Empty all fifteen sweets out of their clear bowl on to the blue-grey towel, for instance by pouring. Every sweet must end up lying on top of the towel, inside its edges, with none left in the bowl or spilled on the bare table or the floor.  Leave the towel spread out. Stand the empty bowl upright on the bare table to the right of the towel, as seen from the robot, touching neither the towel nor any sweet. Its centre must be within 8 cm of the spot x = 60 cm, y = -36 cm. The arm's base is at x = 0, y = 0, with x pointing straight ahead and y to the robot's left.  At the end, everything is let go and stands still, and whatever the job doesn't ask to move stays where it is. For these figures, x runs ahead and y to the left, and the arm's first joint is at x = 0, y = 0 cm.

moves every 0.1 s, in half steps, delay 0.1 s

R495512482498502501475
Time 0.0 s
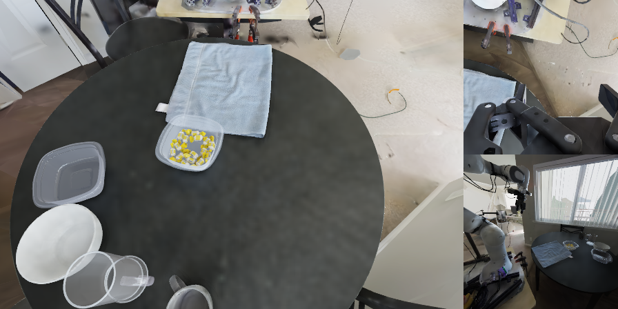C562 R544528478517597520597480516086e497477576

R488524462495504503475
R479542434493506507478
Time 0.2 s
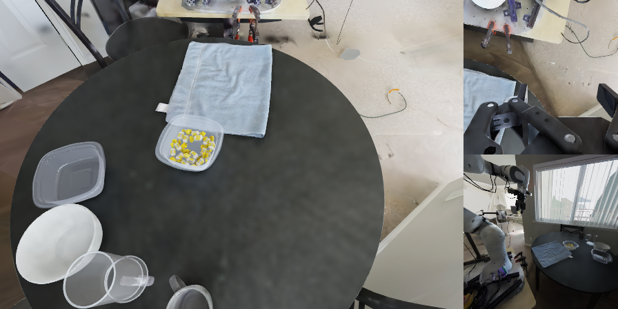C562 R544528477517597519597480516078e497477576

R468556415491506511488
R457572389489508512500
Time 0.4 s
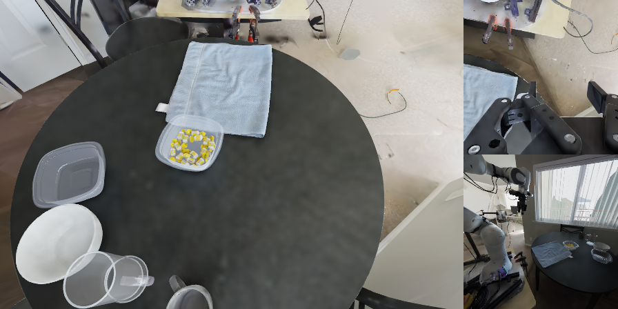C562 R543531473516597517597481515062e497476574

R452584370486510515500
R447592357485510517500
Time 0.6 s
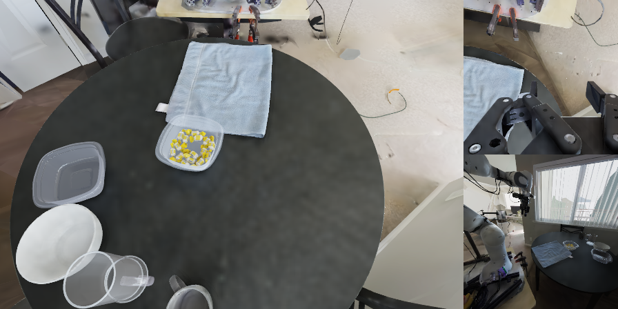C562 R541536465514598513598484513060e498474571

R447596352485510517500
R447596349486508519500
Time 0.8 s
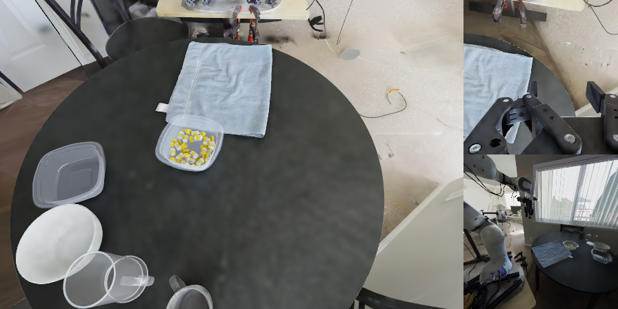C562 R537543454511599508599488509060e500472565

R446596348486508519500
R448596347485510520500
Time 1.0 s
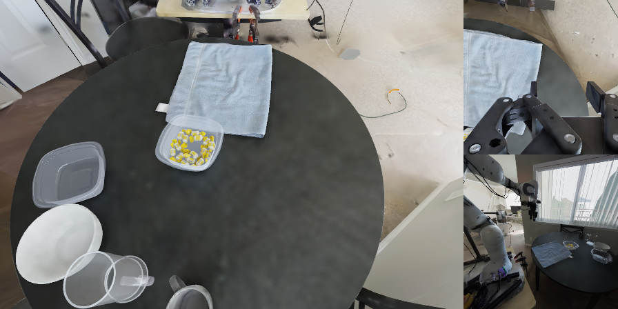C562 R533550443507600504599493507060e502470557

R451592344484512519500
R452588341484514519500
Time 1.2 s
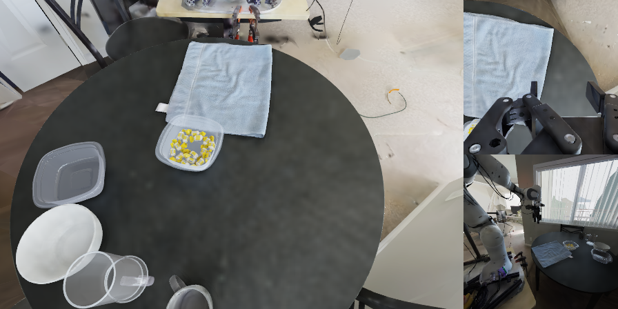C562 R529558433503600500600497506060e504469549

R455588339485514517500
R454588338485516517500
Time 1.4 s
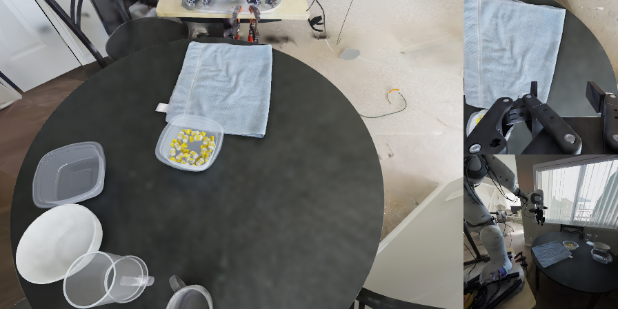C562 R525566422498600495600502503060e505468539

R454590335485516517500
R456592334484516516500
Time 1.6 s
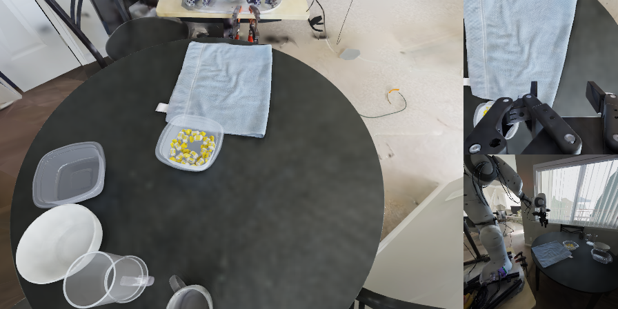C562 R522572411493599491600507500060e505469529

R458592333484516516500
R457592331484516516500
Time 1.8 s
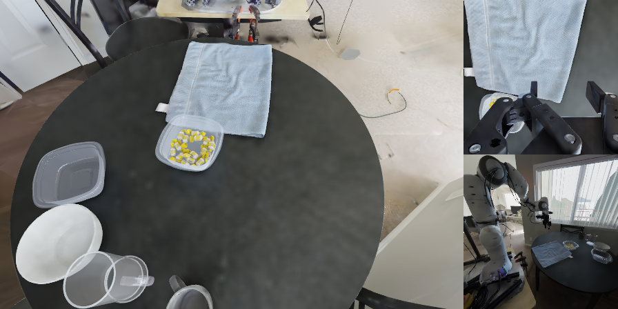C562 R518580400489599487599511496060e505471518

R453592329482516517500
R451594327481516515500
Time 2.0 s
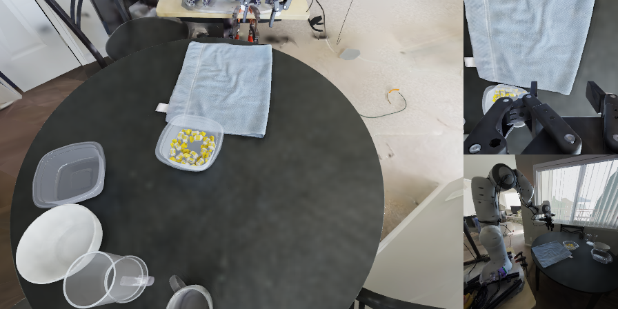C562 R515587389485597483599514493060e504475507

R450596325481516515500
R453596326481516515500
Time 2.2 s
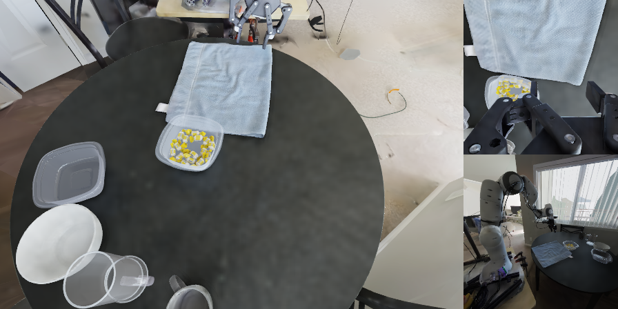C562 R511594378480596480598518489060e504480497

R456596324481516518500
R459592327481516518500
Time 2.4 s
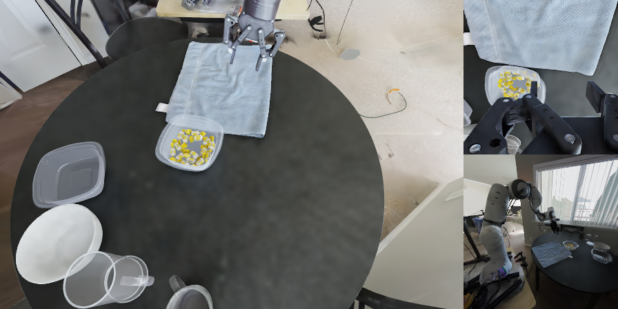C562 R507601368477594477597520485060e504487487

R460590329481514518500
R466576344482512517500
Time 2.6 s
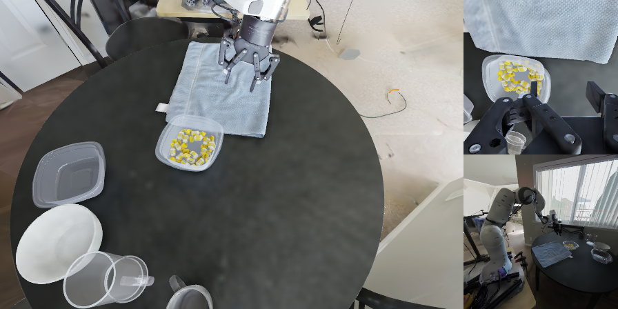C562 R504608357472593474595523480060e506496479

R467566360482512517500
R473550383485510513500
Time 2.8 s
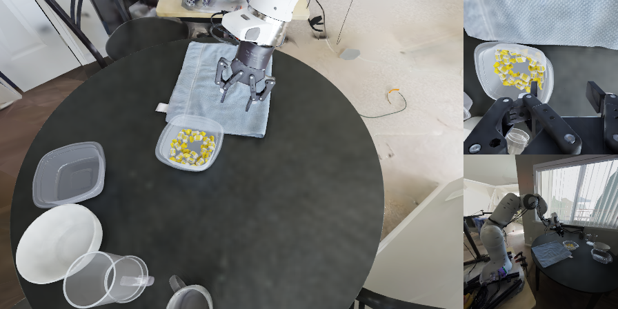C562 R501615347469591472594525477060e507505472

R478538401487508513500
R484518431491506511500
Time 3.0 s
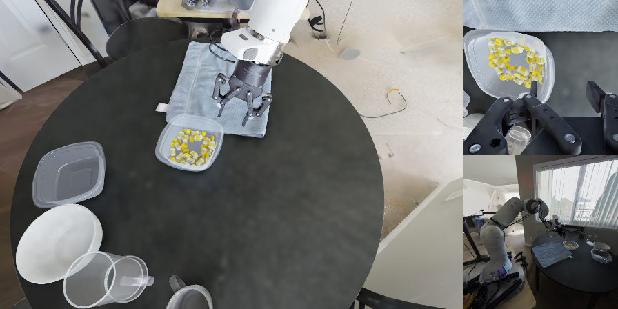C562 R499619340467589470593526475060e508513467

R488504455494506509500
R491494472496506508500
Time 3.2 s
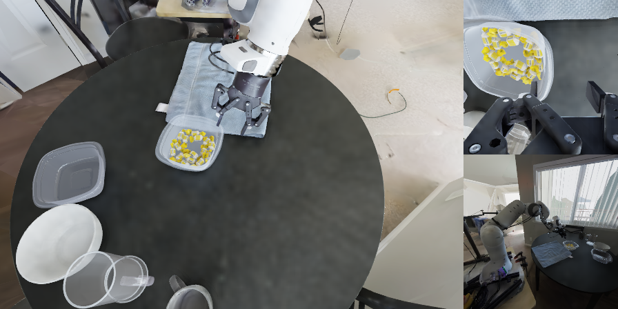C562 R499622336466588468593527474060e508518465

R493488483497506507500
R492486488497504507500
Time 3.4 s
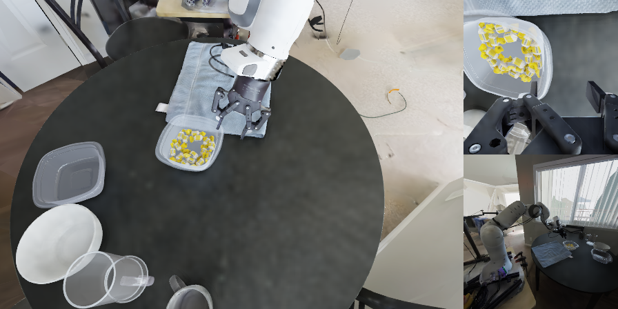C562 R499622334465588468593527474060e508520464

R493488493499504506500
R494492495499504506500
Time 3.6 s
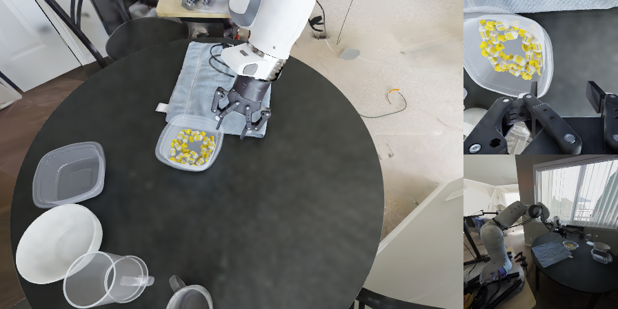C562 R498621333464587467592528473060e508520464

R496498498
hold
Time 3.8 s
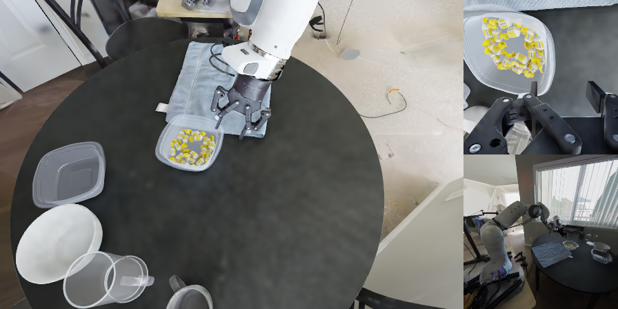C562 R498621333463587468591529472060e509521464

hold
hold
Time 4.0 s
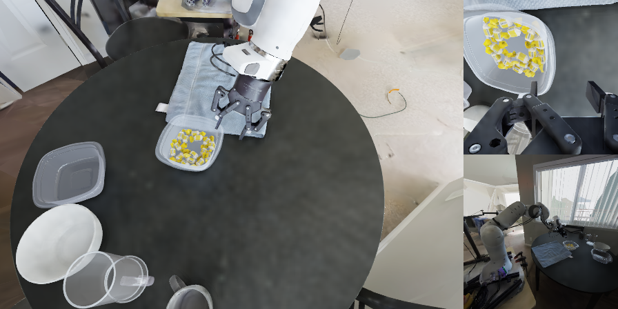C562 R498621333462587468591530471060e509521464

hold
hold
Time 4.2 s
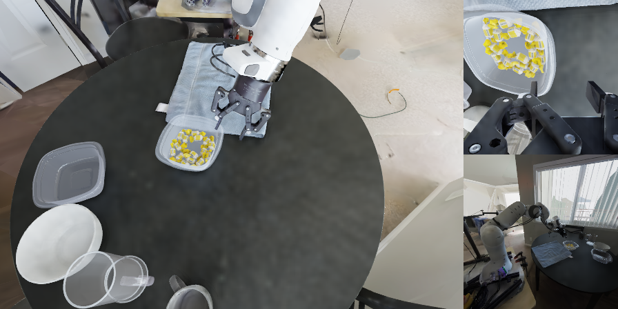C562 R498621333462587468591530471060e509521463

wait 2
R485514503
R470530506500498500500
R455564495
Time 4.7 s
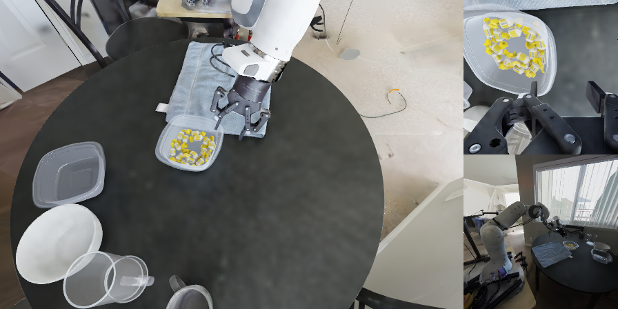C562 R497621333461586468591530471060e509522463

R446592481
R454596471498496497500
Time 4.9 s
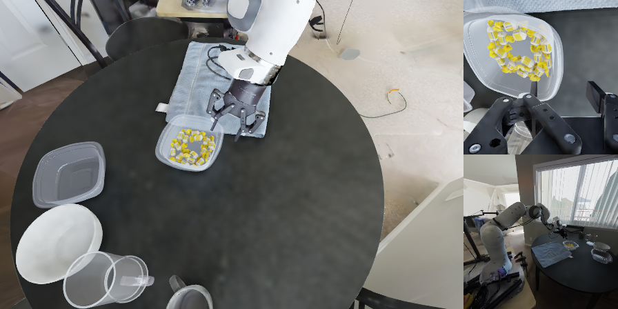C562 R494625334460586469590531471060e508524463

R462588463497494495500
R479556466497494495500
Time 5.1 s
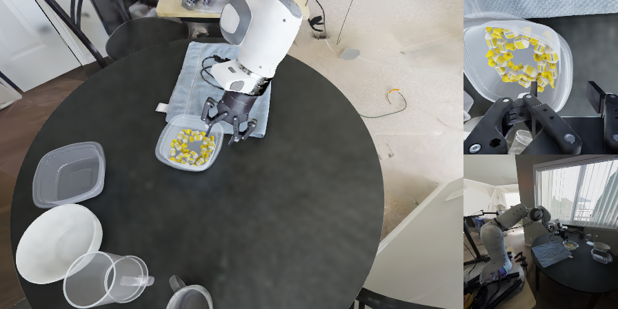C562 R490632333460586470590531470060e507529461

R492528471498492497500
R501506477498492497500
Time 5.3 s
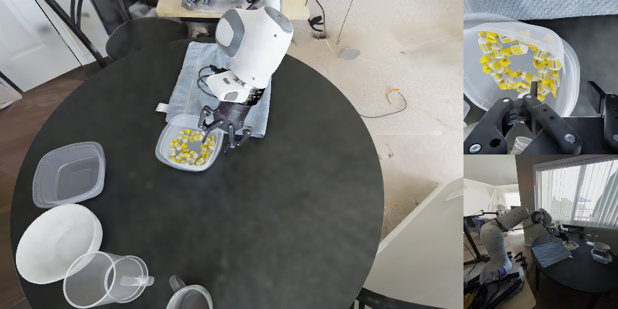C562 R487637332460586469590531470060e506533460

R505496482498492497500
R504498488499492496460
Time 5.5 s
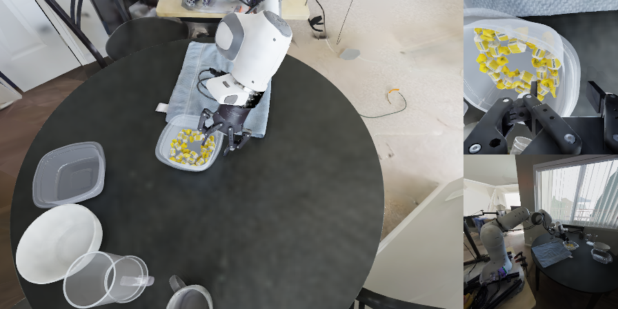C562 R487638330460586468590531470060e505535459

R502502492501494497460
R501506494499494496460
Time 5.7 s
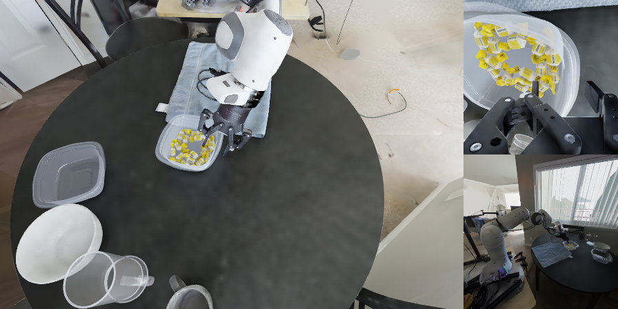C562 R487637330460586468590531471053e505535459

R502508496501496494460
R502508499501498494463
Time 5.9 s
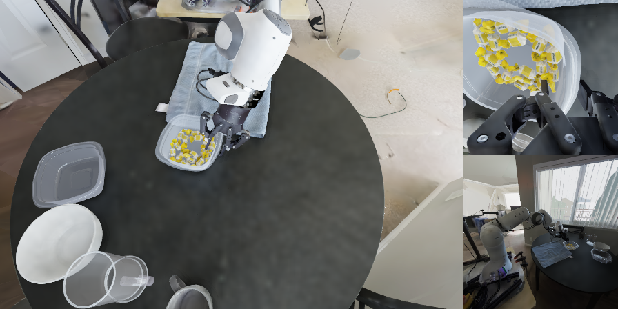C562 R487637329461586467591531472033e505536459

R502504499501500497472
R504488499501500497482
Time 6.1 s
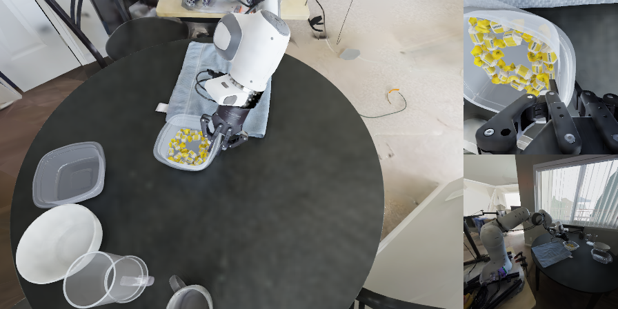C562 R487638329461586467591530472018e505536459

R504474499501500497483
R503450501501500497483
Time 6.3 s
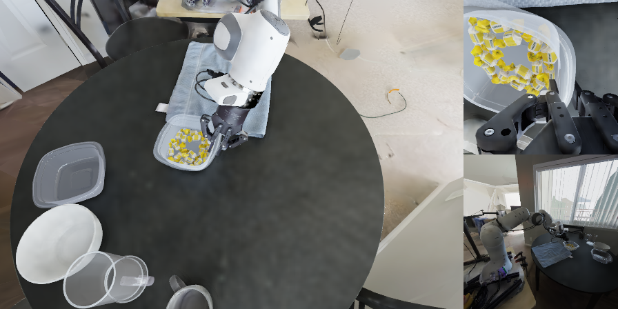C562 R487637329462586467591530472018e505536459

R499430503
R498426508
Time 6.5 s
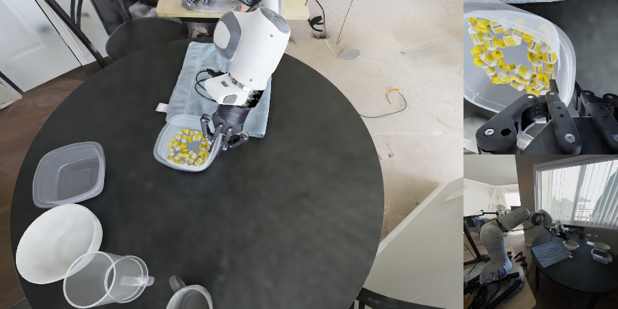C562 R488635328462586466592529472018e505535459

R499430513
R500452522506502501490
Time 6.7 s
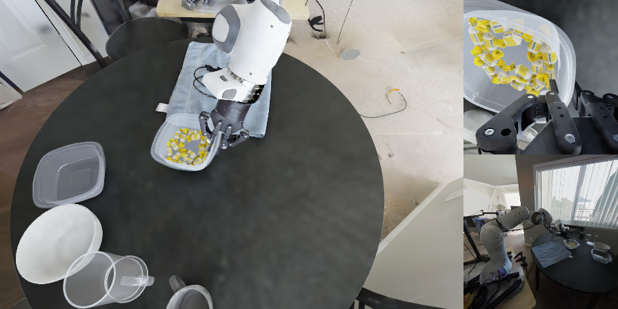C562 R488630326463586464592528472018e504533460

R499472527507502500490
R500486529507502500490
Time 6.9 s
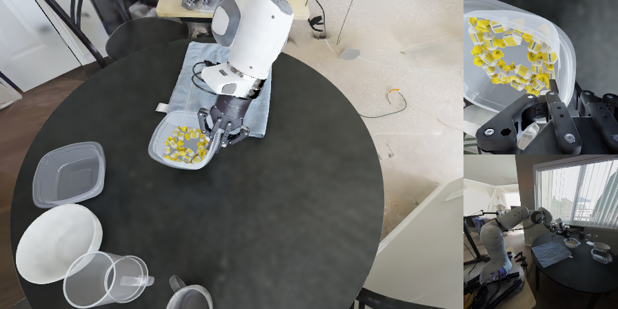C562 R488627325463586464592528472018e504532460

R499490530507502500490
R499490530507502500490
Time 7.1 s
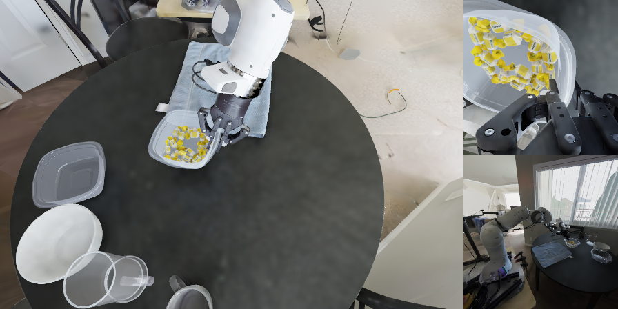C562 R488627326463586464592528473018e504531460

R499488527507502500490
R500488524506502501490
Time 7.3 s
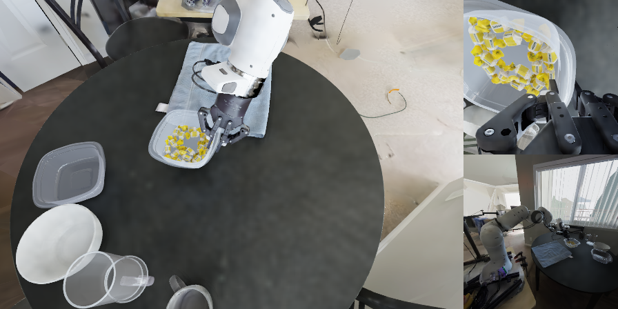C562 R488627326463586465592528473018e504531460

R500494522
R499500516
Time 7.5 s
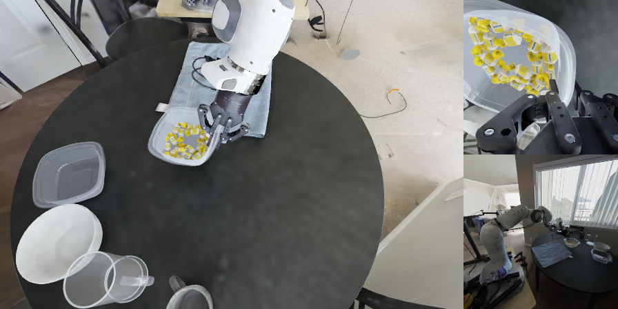C562 R488625327463586466592529472018e504529461

R500506510
R499506503
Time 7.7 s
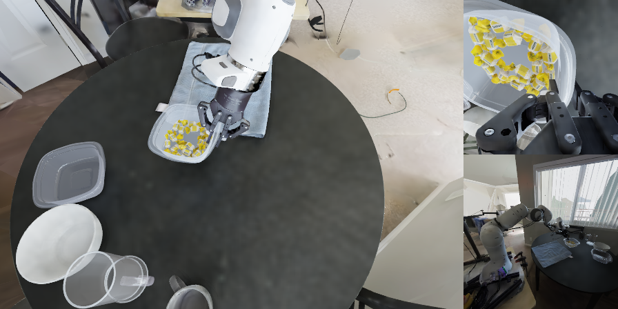C562 R488625329463587467592529473018e504527461

R501506497
R501502494
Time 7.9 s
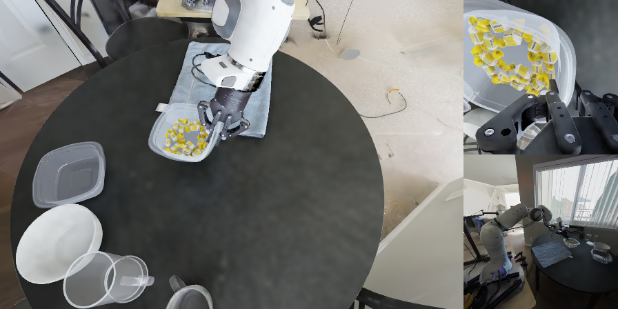C562 R487625330463587467592529473018e504527461

R500500493
R500500493
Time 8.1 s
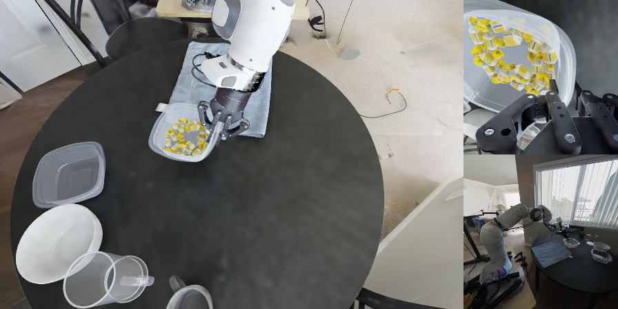C562 R488626330463587468592529473018e504527461

R500500493
R500500493
R498500494
R497500492
R497500492
R497500492
R498502494
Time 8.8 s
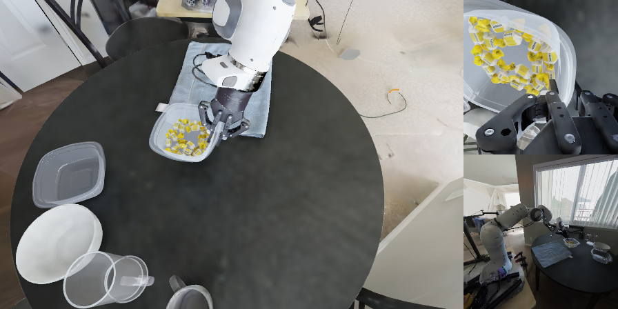C562 R488625330463587467592529473018e505527461

R499502496
R499504496
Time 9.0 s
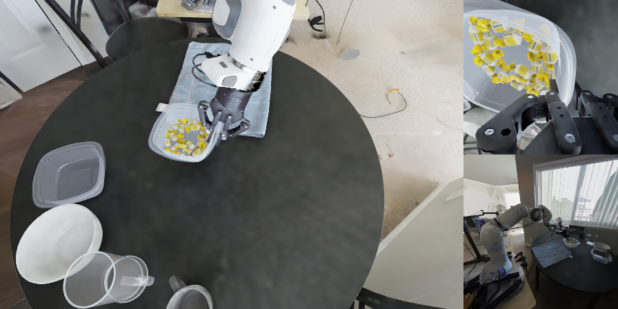C562 R488625329463587467592529473018e505527461

R501504497
hold
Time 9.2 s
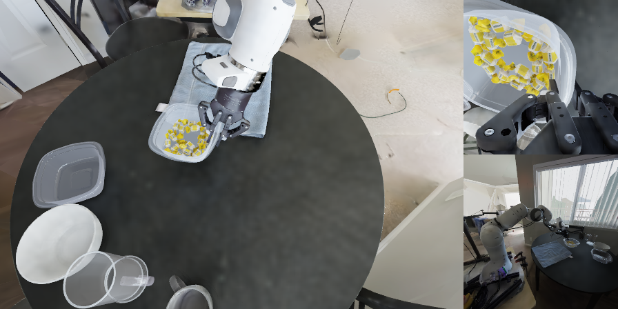C562 R488625329462587467592529473018e505527461

hold
hold
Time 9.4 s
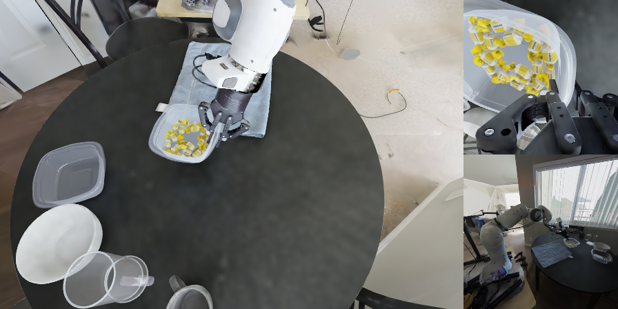C562 R488626329462587467592530473018e505527461

hold
hold
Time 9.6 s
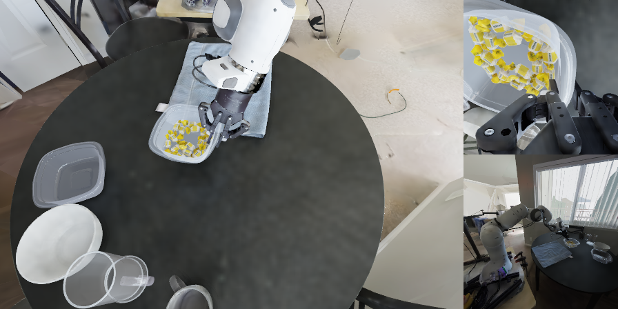C562 R488626329462587467592529473018e505528461

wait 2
R513492513504502492490
R528484522509504484490
R554468540516508470490
R577454559524510457490
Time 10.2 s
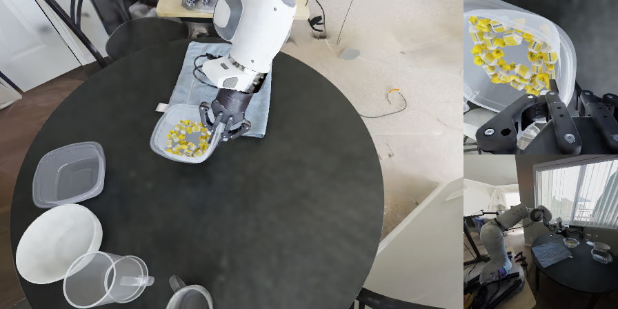C562 R489626329464588468592527471018e505527461

R596434580531510442490
R606422594534508430490
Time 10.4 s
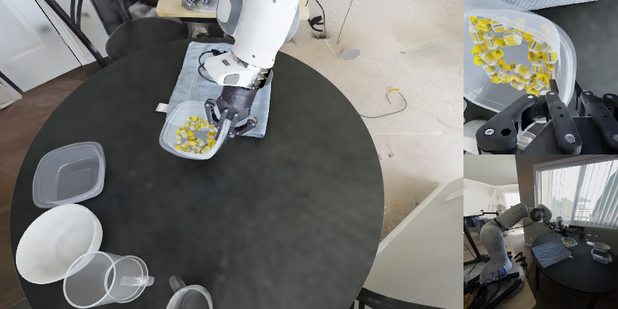C562 R495624332472592473593519468018e504525462

R611418608537508419490
R610418618538508413490
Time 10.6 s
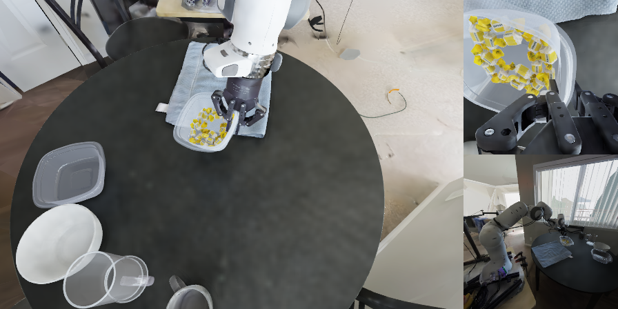C562 R503619337487597481593505464018e501521463

R601428622537508409490
R591436622533508407490
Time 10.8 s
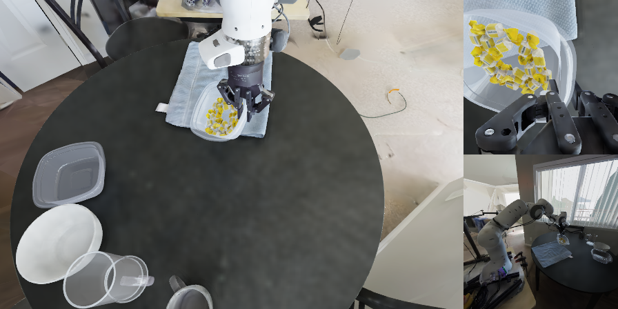C562 R510614344509599491591488459018e496516465

R569446618528506413490
R550450616523504421490
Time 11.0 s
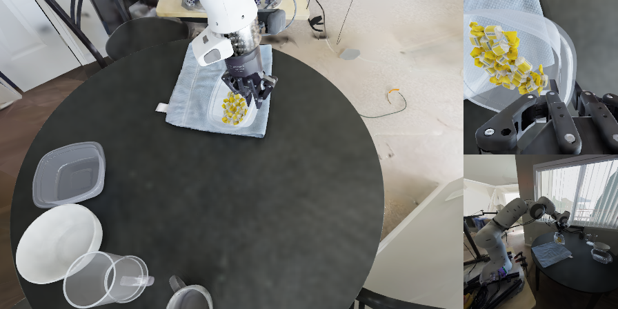C562 R516610351531595498584472454018e490513467

R530452608517502433490
R521448602512500440490
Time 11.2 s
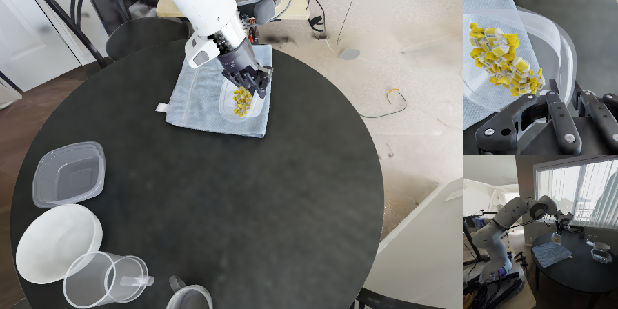C562 R519609357549587503576459449018e484512469

R514448595509498450490
R511448590508496456490
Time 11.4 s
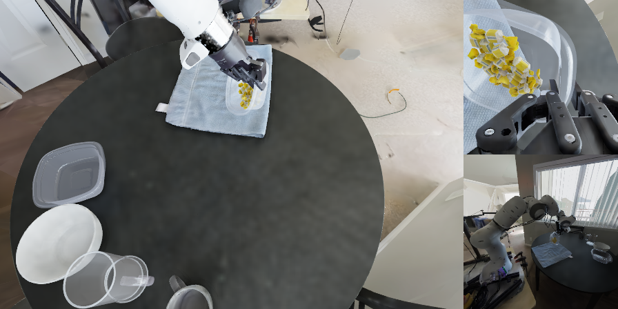C562 R519607363561579505568451446018e478510472

R507452588506496459490
R503454585505498458490
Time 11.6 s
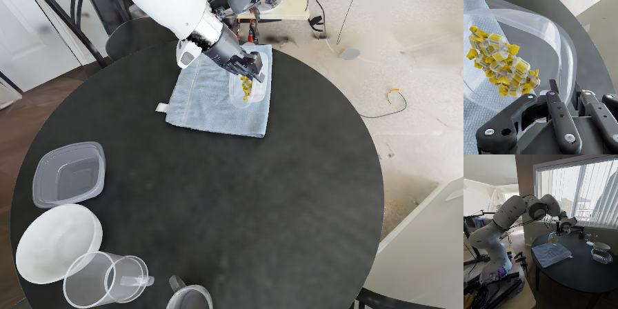C562 R518605368569572507563446444018e474509474

R500458585503498459490
R496460583503498459490
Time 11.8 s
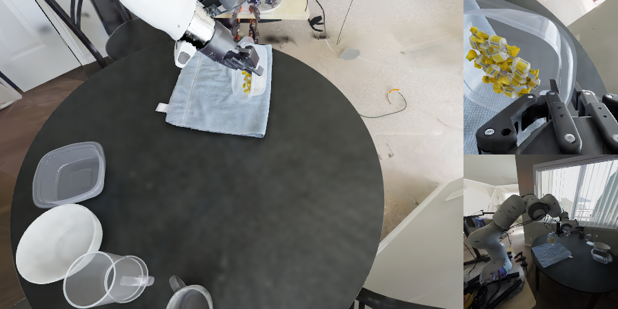C562 R518604373575565509557441443018e471509476

R493462582503498459490
R494462579503500459490
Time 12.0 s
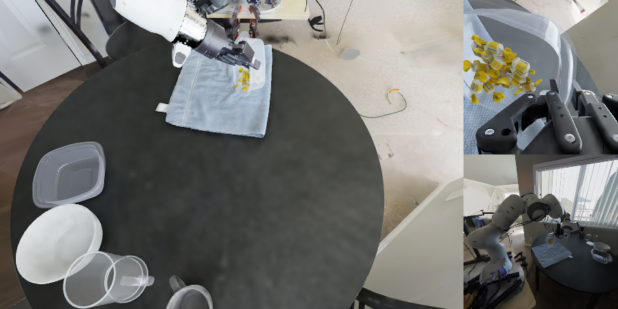C562 R516603378581558510552438441018e467509478

R496464576503500459490
R498468574502500457490
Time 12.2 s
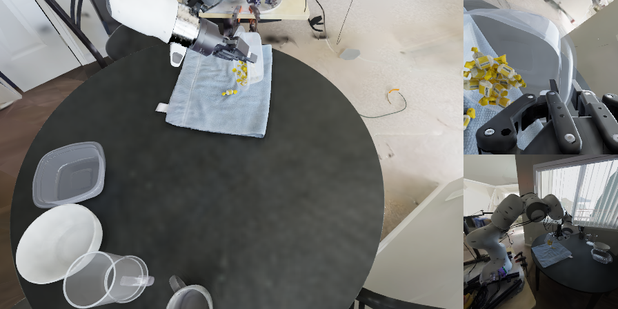C562 R515603383586550511546435439018e464508480

R498472572504500456490
R497476570503502454490
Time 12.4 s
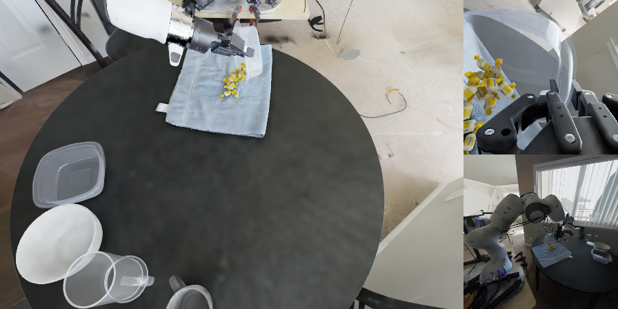C562 R513602388590543512540433437018e461509481

R497480566503502454490
R495480564500504454490
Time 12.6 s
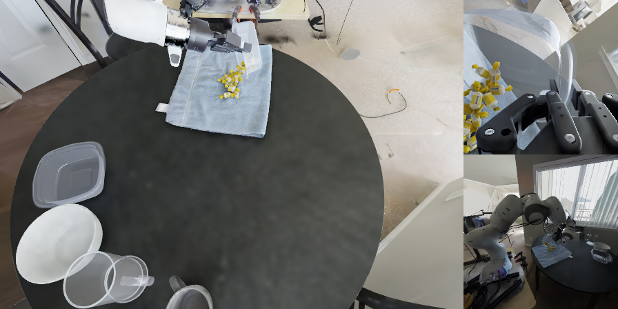C562 R512602394593534513534432435018e457510483

R496482558499504457490
R496482554501504458490
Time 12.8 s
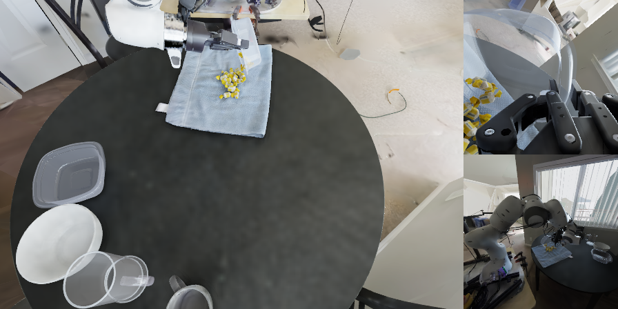C562 R511603399596525513527430434018e454513484

R502478535497504468490
R505474518494504477490
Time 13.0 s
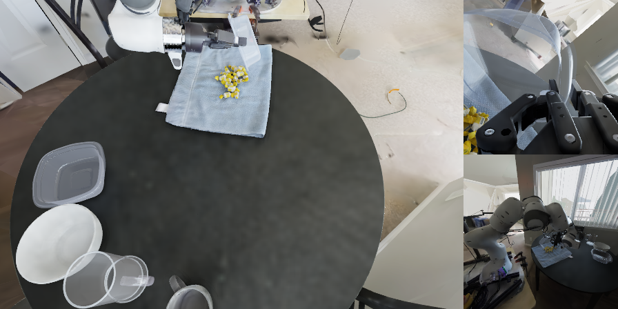C562 R509604403598517513521430432018e451515485

R509470506493502486490
R513466501493502490490
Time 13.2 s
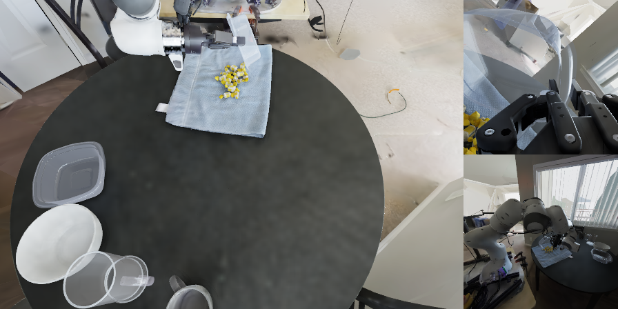C562 R509605404598513513518429432018e449517485

R512466499493502493490
R510468500493502493490
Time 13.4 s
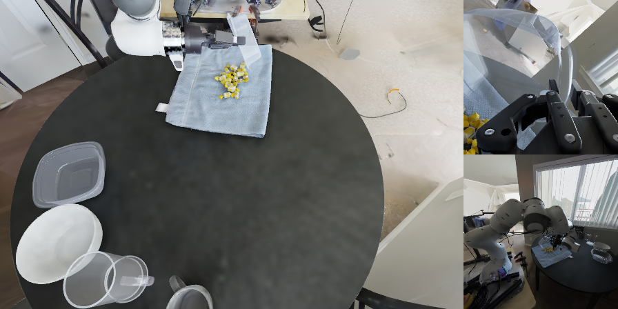C562 R510604404599512513517429432018e449517485

R507474503494502495490
R502482506
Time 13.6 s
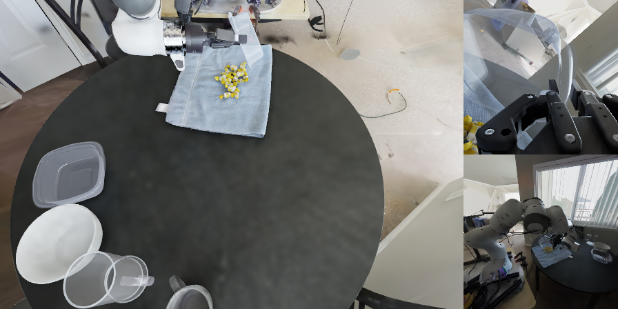C562 R511602403599510512515428433018e449517485

R498490508
R497494507
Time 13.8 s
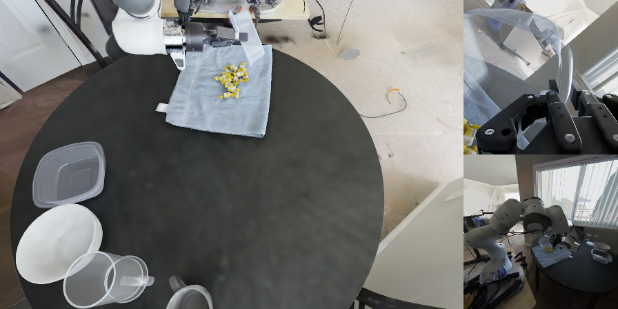C562 R511601404599509512514427434018e449516486

R501498504
hold
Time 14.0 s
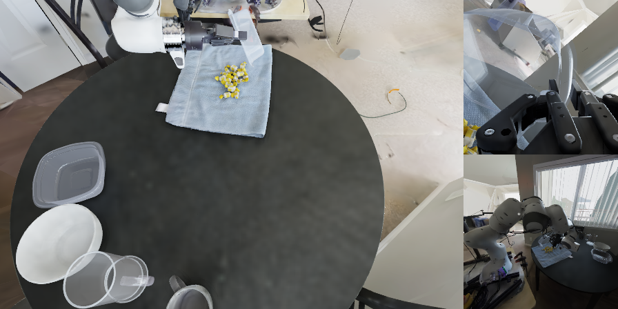C562 R510601404599509511514426434018e449516486

hold
R501504497
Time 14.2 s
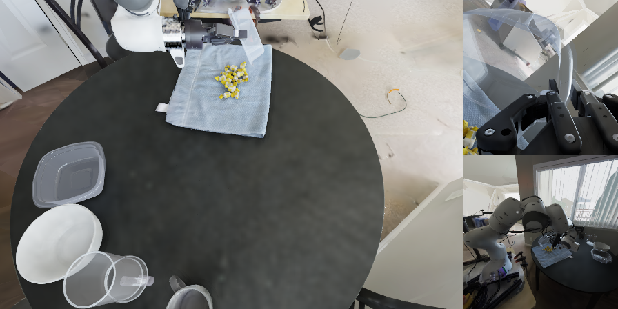C562 R510600405599509511514426434018e449515487

R499504496
R499504496
R499504496
R499504496
R499504496
R499504496
R487490492500500510490
R475478488500502517490
R450462481499504534490
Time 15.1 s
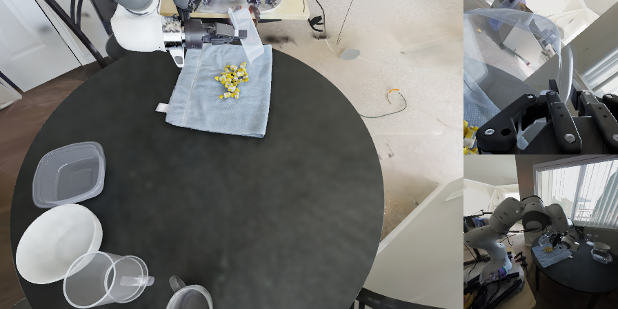C562 R510600404599510511515426434018e449514487

R428450477500504549490
R401452473500506568490
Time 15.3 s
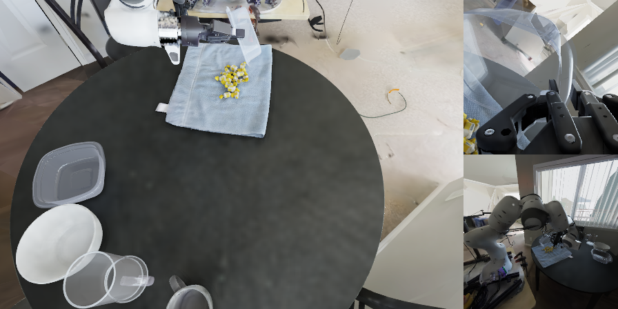C562 R507598402598516509518426435018e451511488

R384460473502506581490
R372482469502508591490
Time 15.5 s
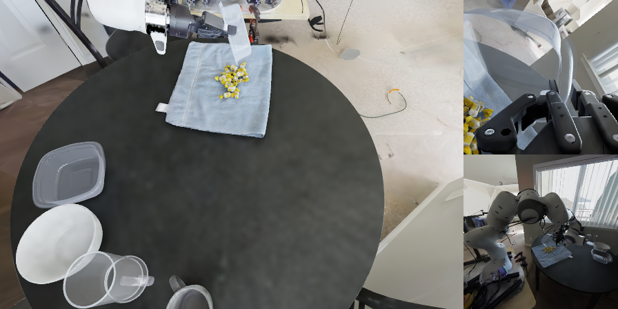C562 R500594399595530507527428436018e454504491

R368502467501510594490
R366528464502510595490
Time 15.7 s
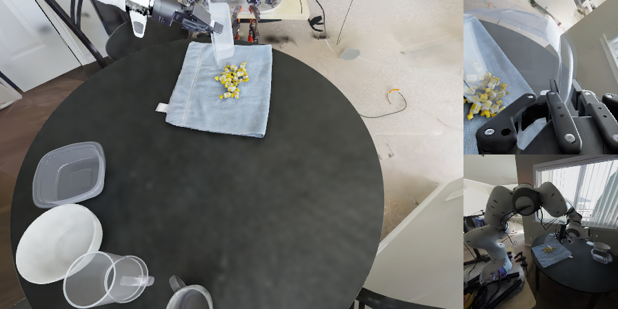C562 R490592396586550504541435436018e459497493

R365548462501512594490
R362556462501512594490
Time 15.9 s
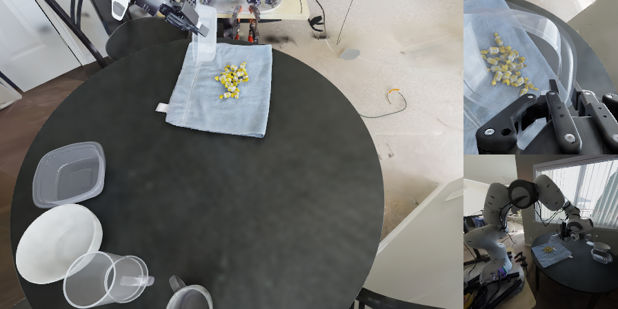C562 R480593393571570502554446435018e465492494

R362558462500514592490
R360556463500514592490
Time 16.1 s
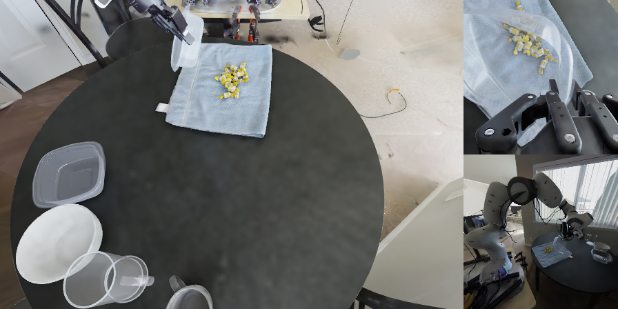C562 R469596389553585499564460434018e469490494

R359554464499514590490
R357558465499514590490
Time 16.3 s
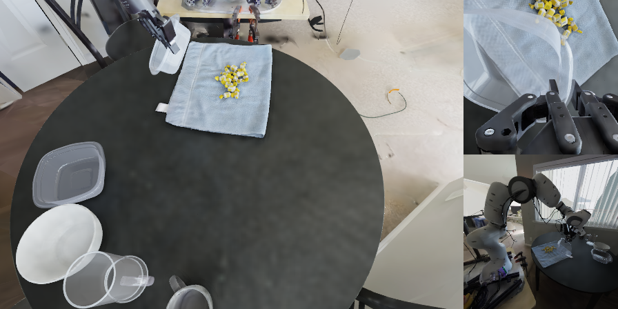C562 R458600385531595497569475433018e472489492

R356562463498514589490
R356580460498512589490
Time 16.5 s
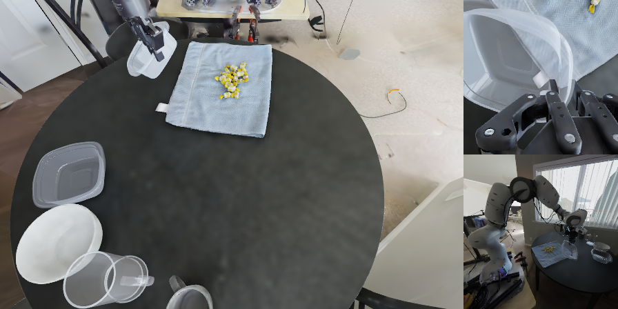C562 R447603382508600495571491431018e476490490

R356600456498512586490
R373630456498510574490
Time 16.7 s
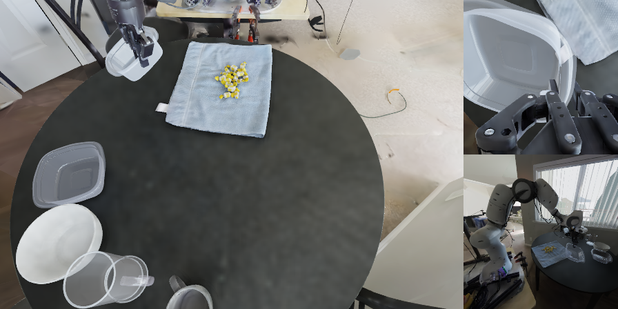C562 R435606380484599494569507428018e479492487

R386652454497508566490
R418654459497506546490
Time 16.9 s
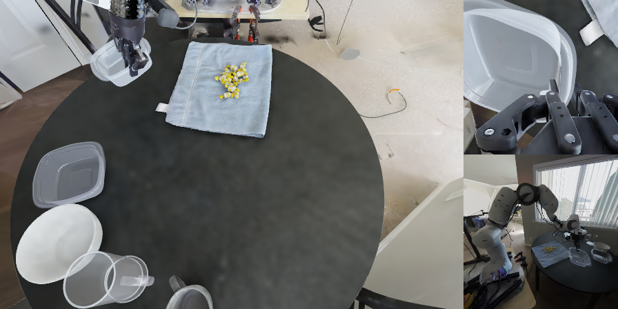C562 R426614379466594495565519426018e481496481

R446648464499502530490
R471620472500500517490
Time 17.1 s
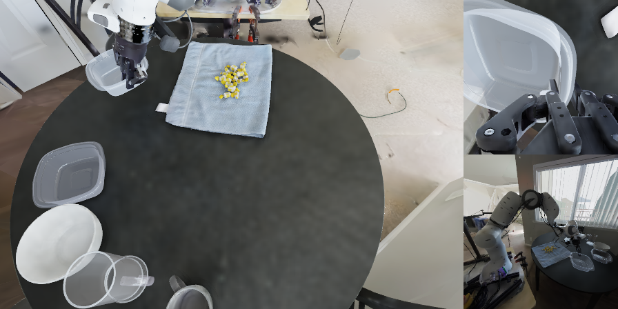C562 R421624377456590495561526425018e483503475

R481590476500500510490
R486558480498500508490
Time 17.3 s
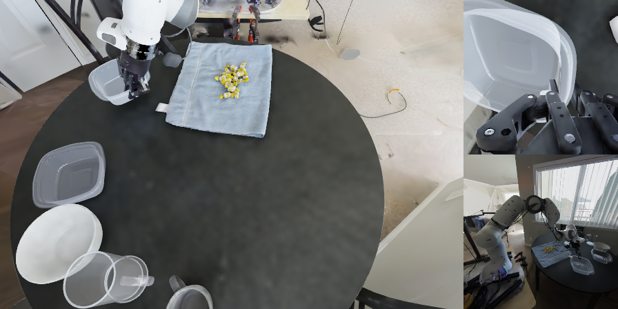C562 R419633376453588495560528425018e483510471

R490536485500500507490
R492524488500500507490
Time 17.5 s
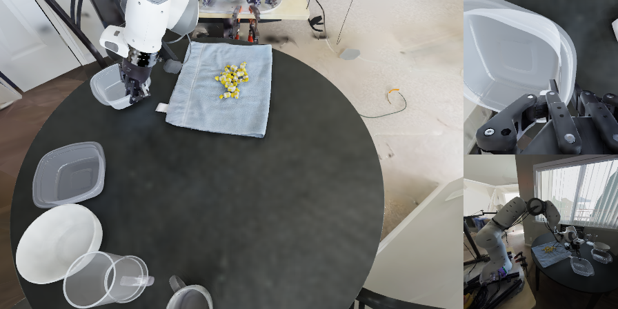C562 R419636375453588495560528425018e483512469

R495520493
R497522495501500504540
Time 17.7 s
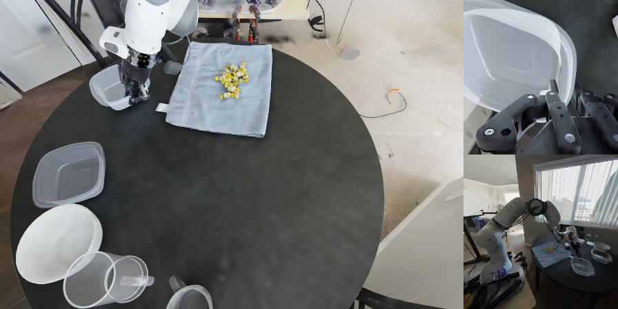C562 R418636374452588494560528425018e483513469

R496522498501500504540
R497522499502500503540
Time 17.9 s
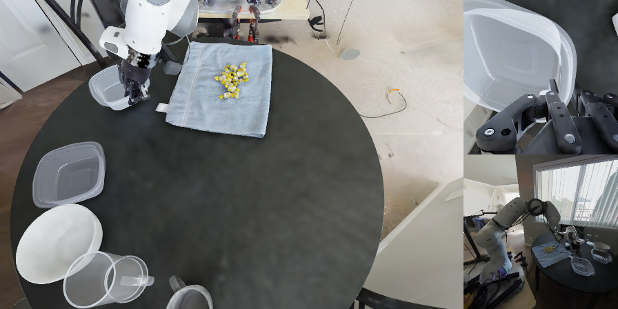C562 R418636374451587494559528425023e483513469

R499518498501500502533
R499510498501500502524
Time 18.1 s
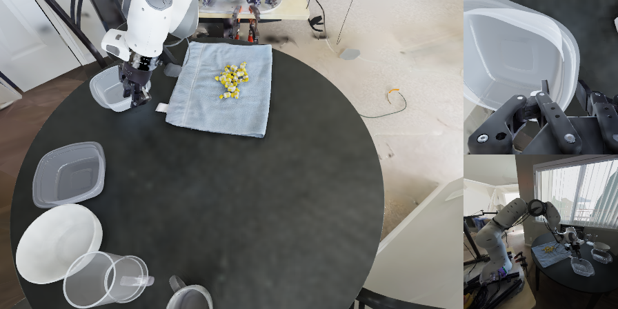C562 R418638374451587495559529425041e483514468

R501502497500500500515
R500496500500500500505
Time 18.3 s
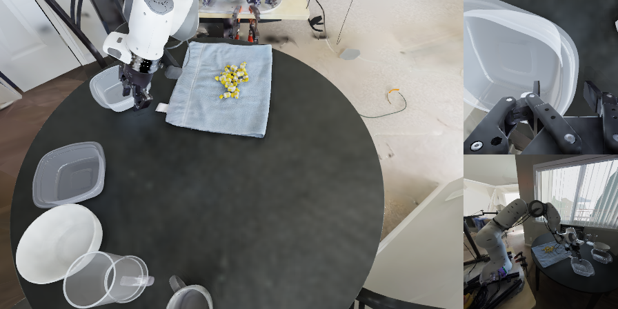C562 R418639374450587495559529425058e483515467

R500494500
R499496503
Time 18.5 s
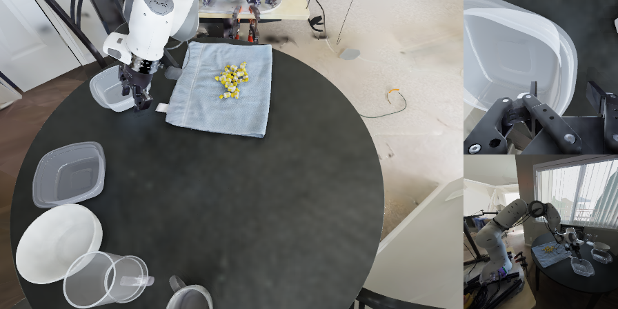C562 R418639374450587494559529425061e483516467

R501498504
R502498506
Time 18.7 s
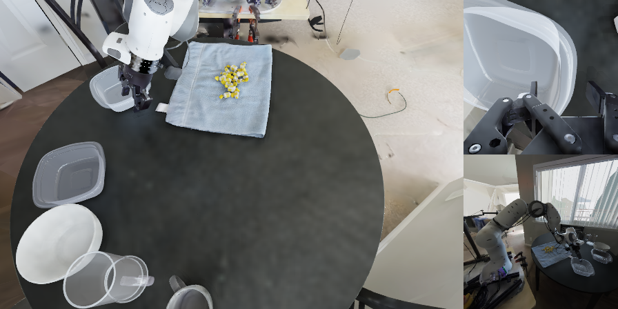C562 R418638373450586494559529425061e483516467

R502498506
R502498506
R502498506
R502498506
R516474506
R530452508
R540402509
R548360513
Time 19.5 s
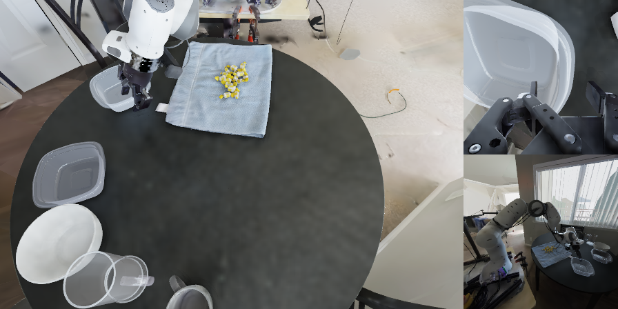C562 R419636373450586494559529425061e484514468

R539352517
R529364521
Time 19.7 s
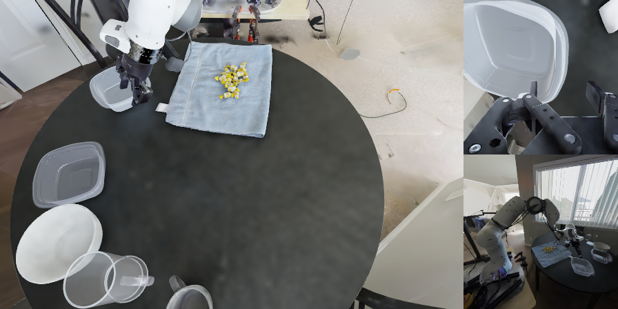C562 R421626372449586494558529424061e486509471

R521414524504498495500
R516462523505496494500
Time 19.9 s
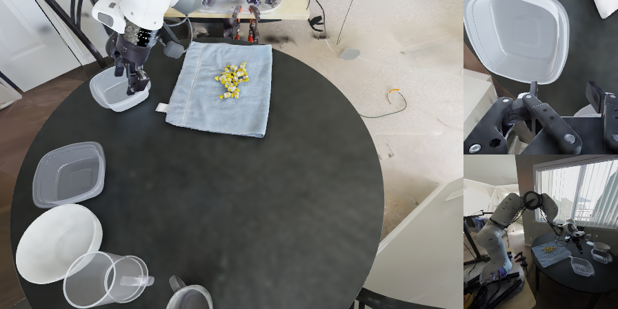C562 R422615372448585494557530423061e488503474

R515496519504496492500
R515512514504496492500
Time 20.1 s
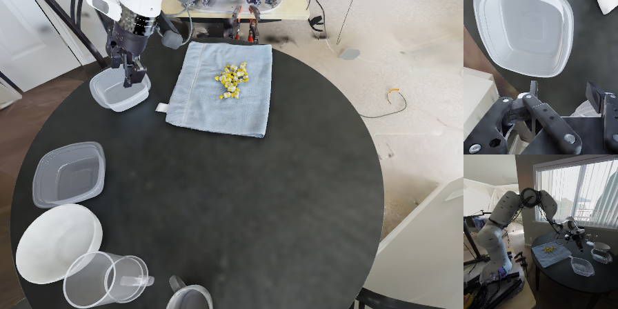C562 R422611373448585494557530423061e488500476

R515510507503496493500
R514506503503496493500
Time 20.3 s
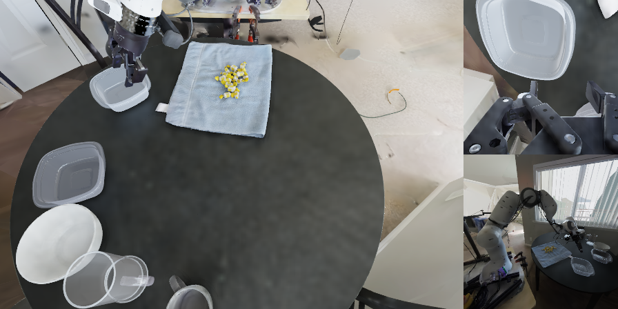C562 R423612374448585495557530424061e488499476

R510502500501496494500
R504498499
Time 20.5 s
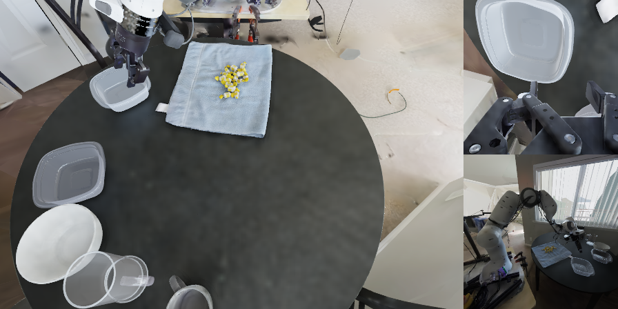C562 R424613375449586495558530424061e488499476

hold
hold
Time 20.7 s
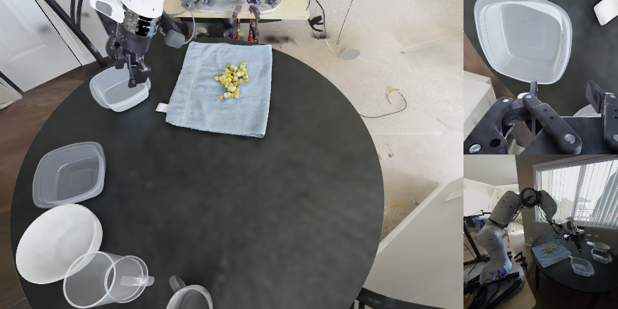C562 R424613375450586495559530425061e488499476

hold
hold
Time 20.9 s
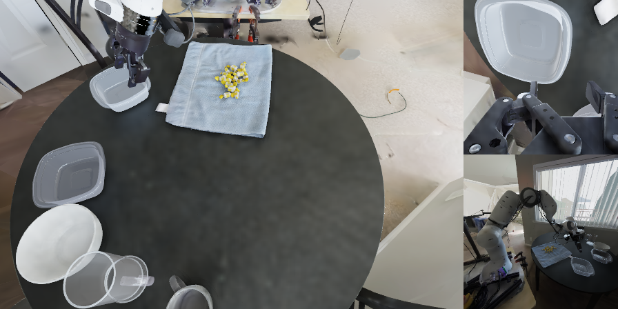C562 R424612375450587495559530425061e488499477

hold
hold
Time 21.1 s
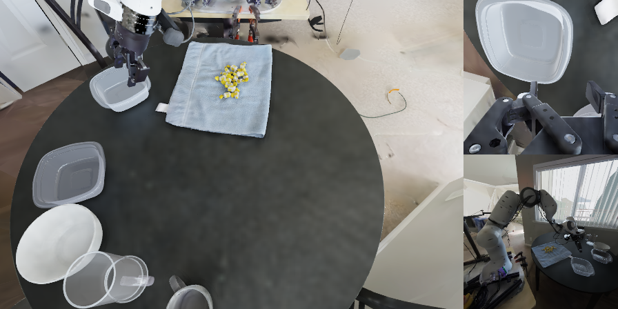C562 R424612375451587495559529425061e488499477

hold
hold
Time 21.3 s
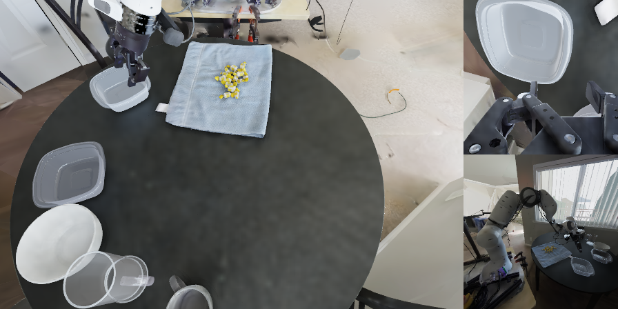C562 R424612375451587495559529425061e488499477

hold
hold
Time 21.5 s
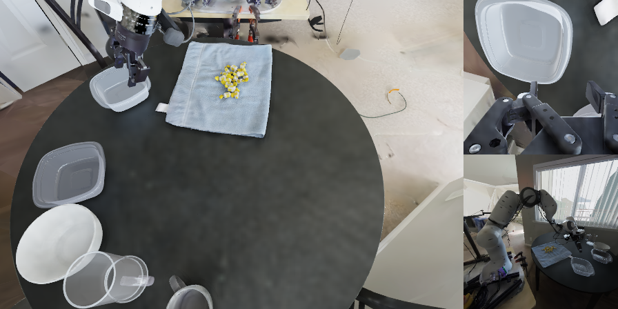C562 R424612375451587495559529425061e488499477

hold
hold
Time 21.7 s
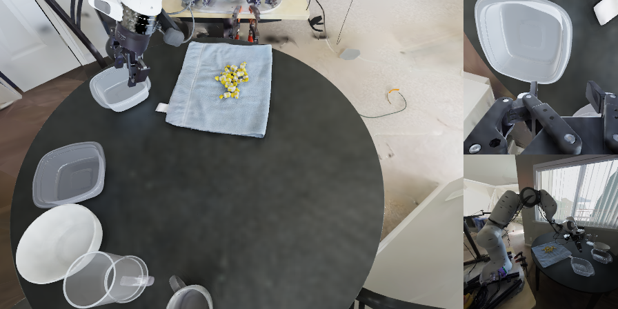C562 R424612375451587495560529425061e488499477

hold
hold
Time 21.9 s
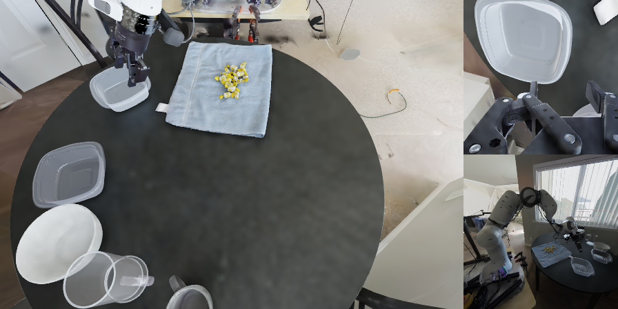C562 R424612375451587495560529425061e488499477

hold
hold
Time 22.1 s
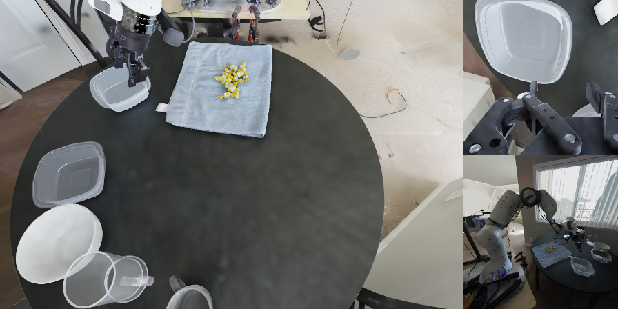C562 R424612375451587495560529425061e488499477

hold
hold
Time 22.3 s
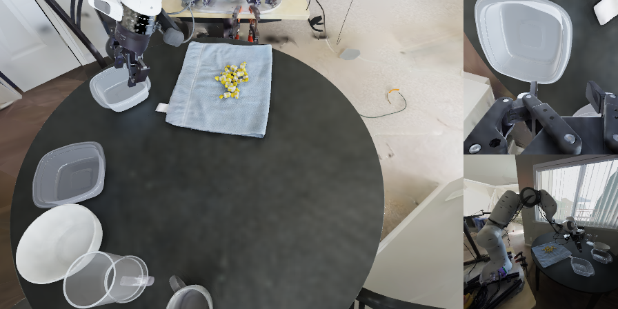C562 R424612375451587495560529425061e488499477

done
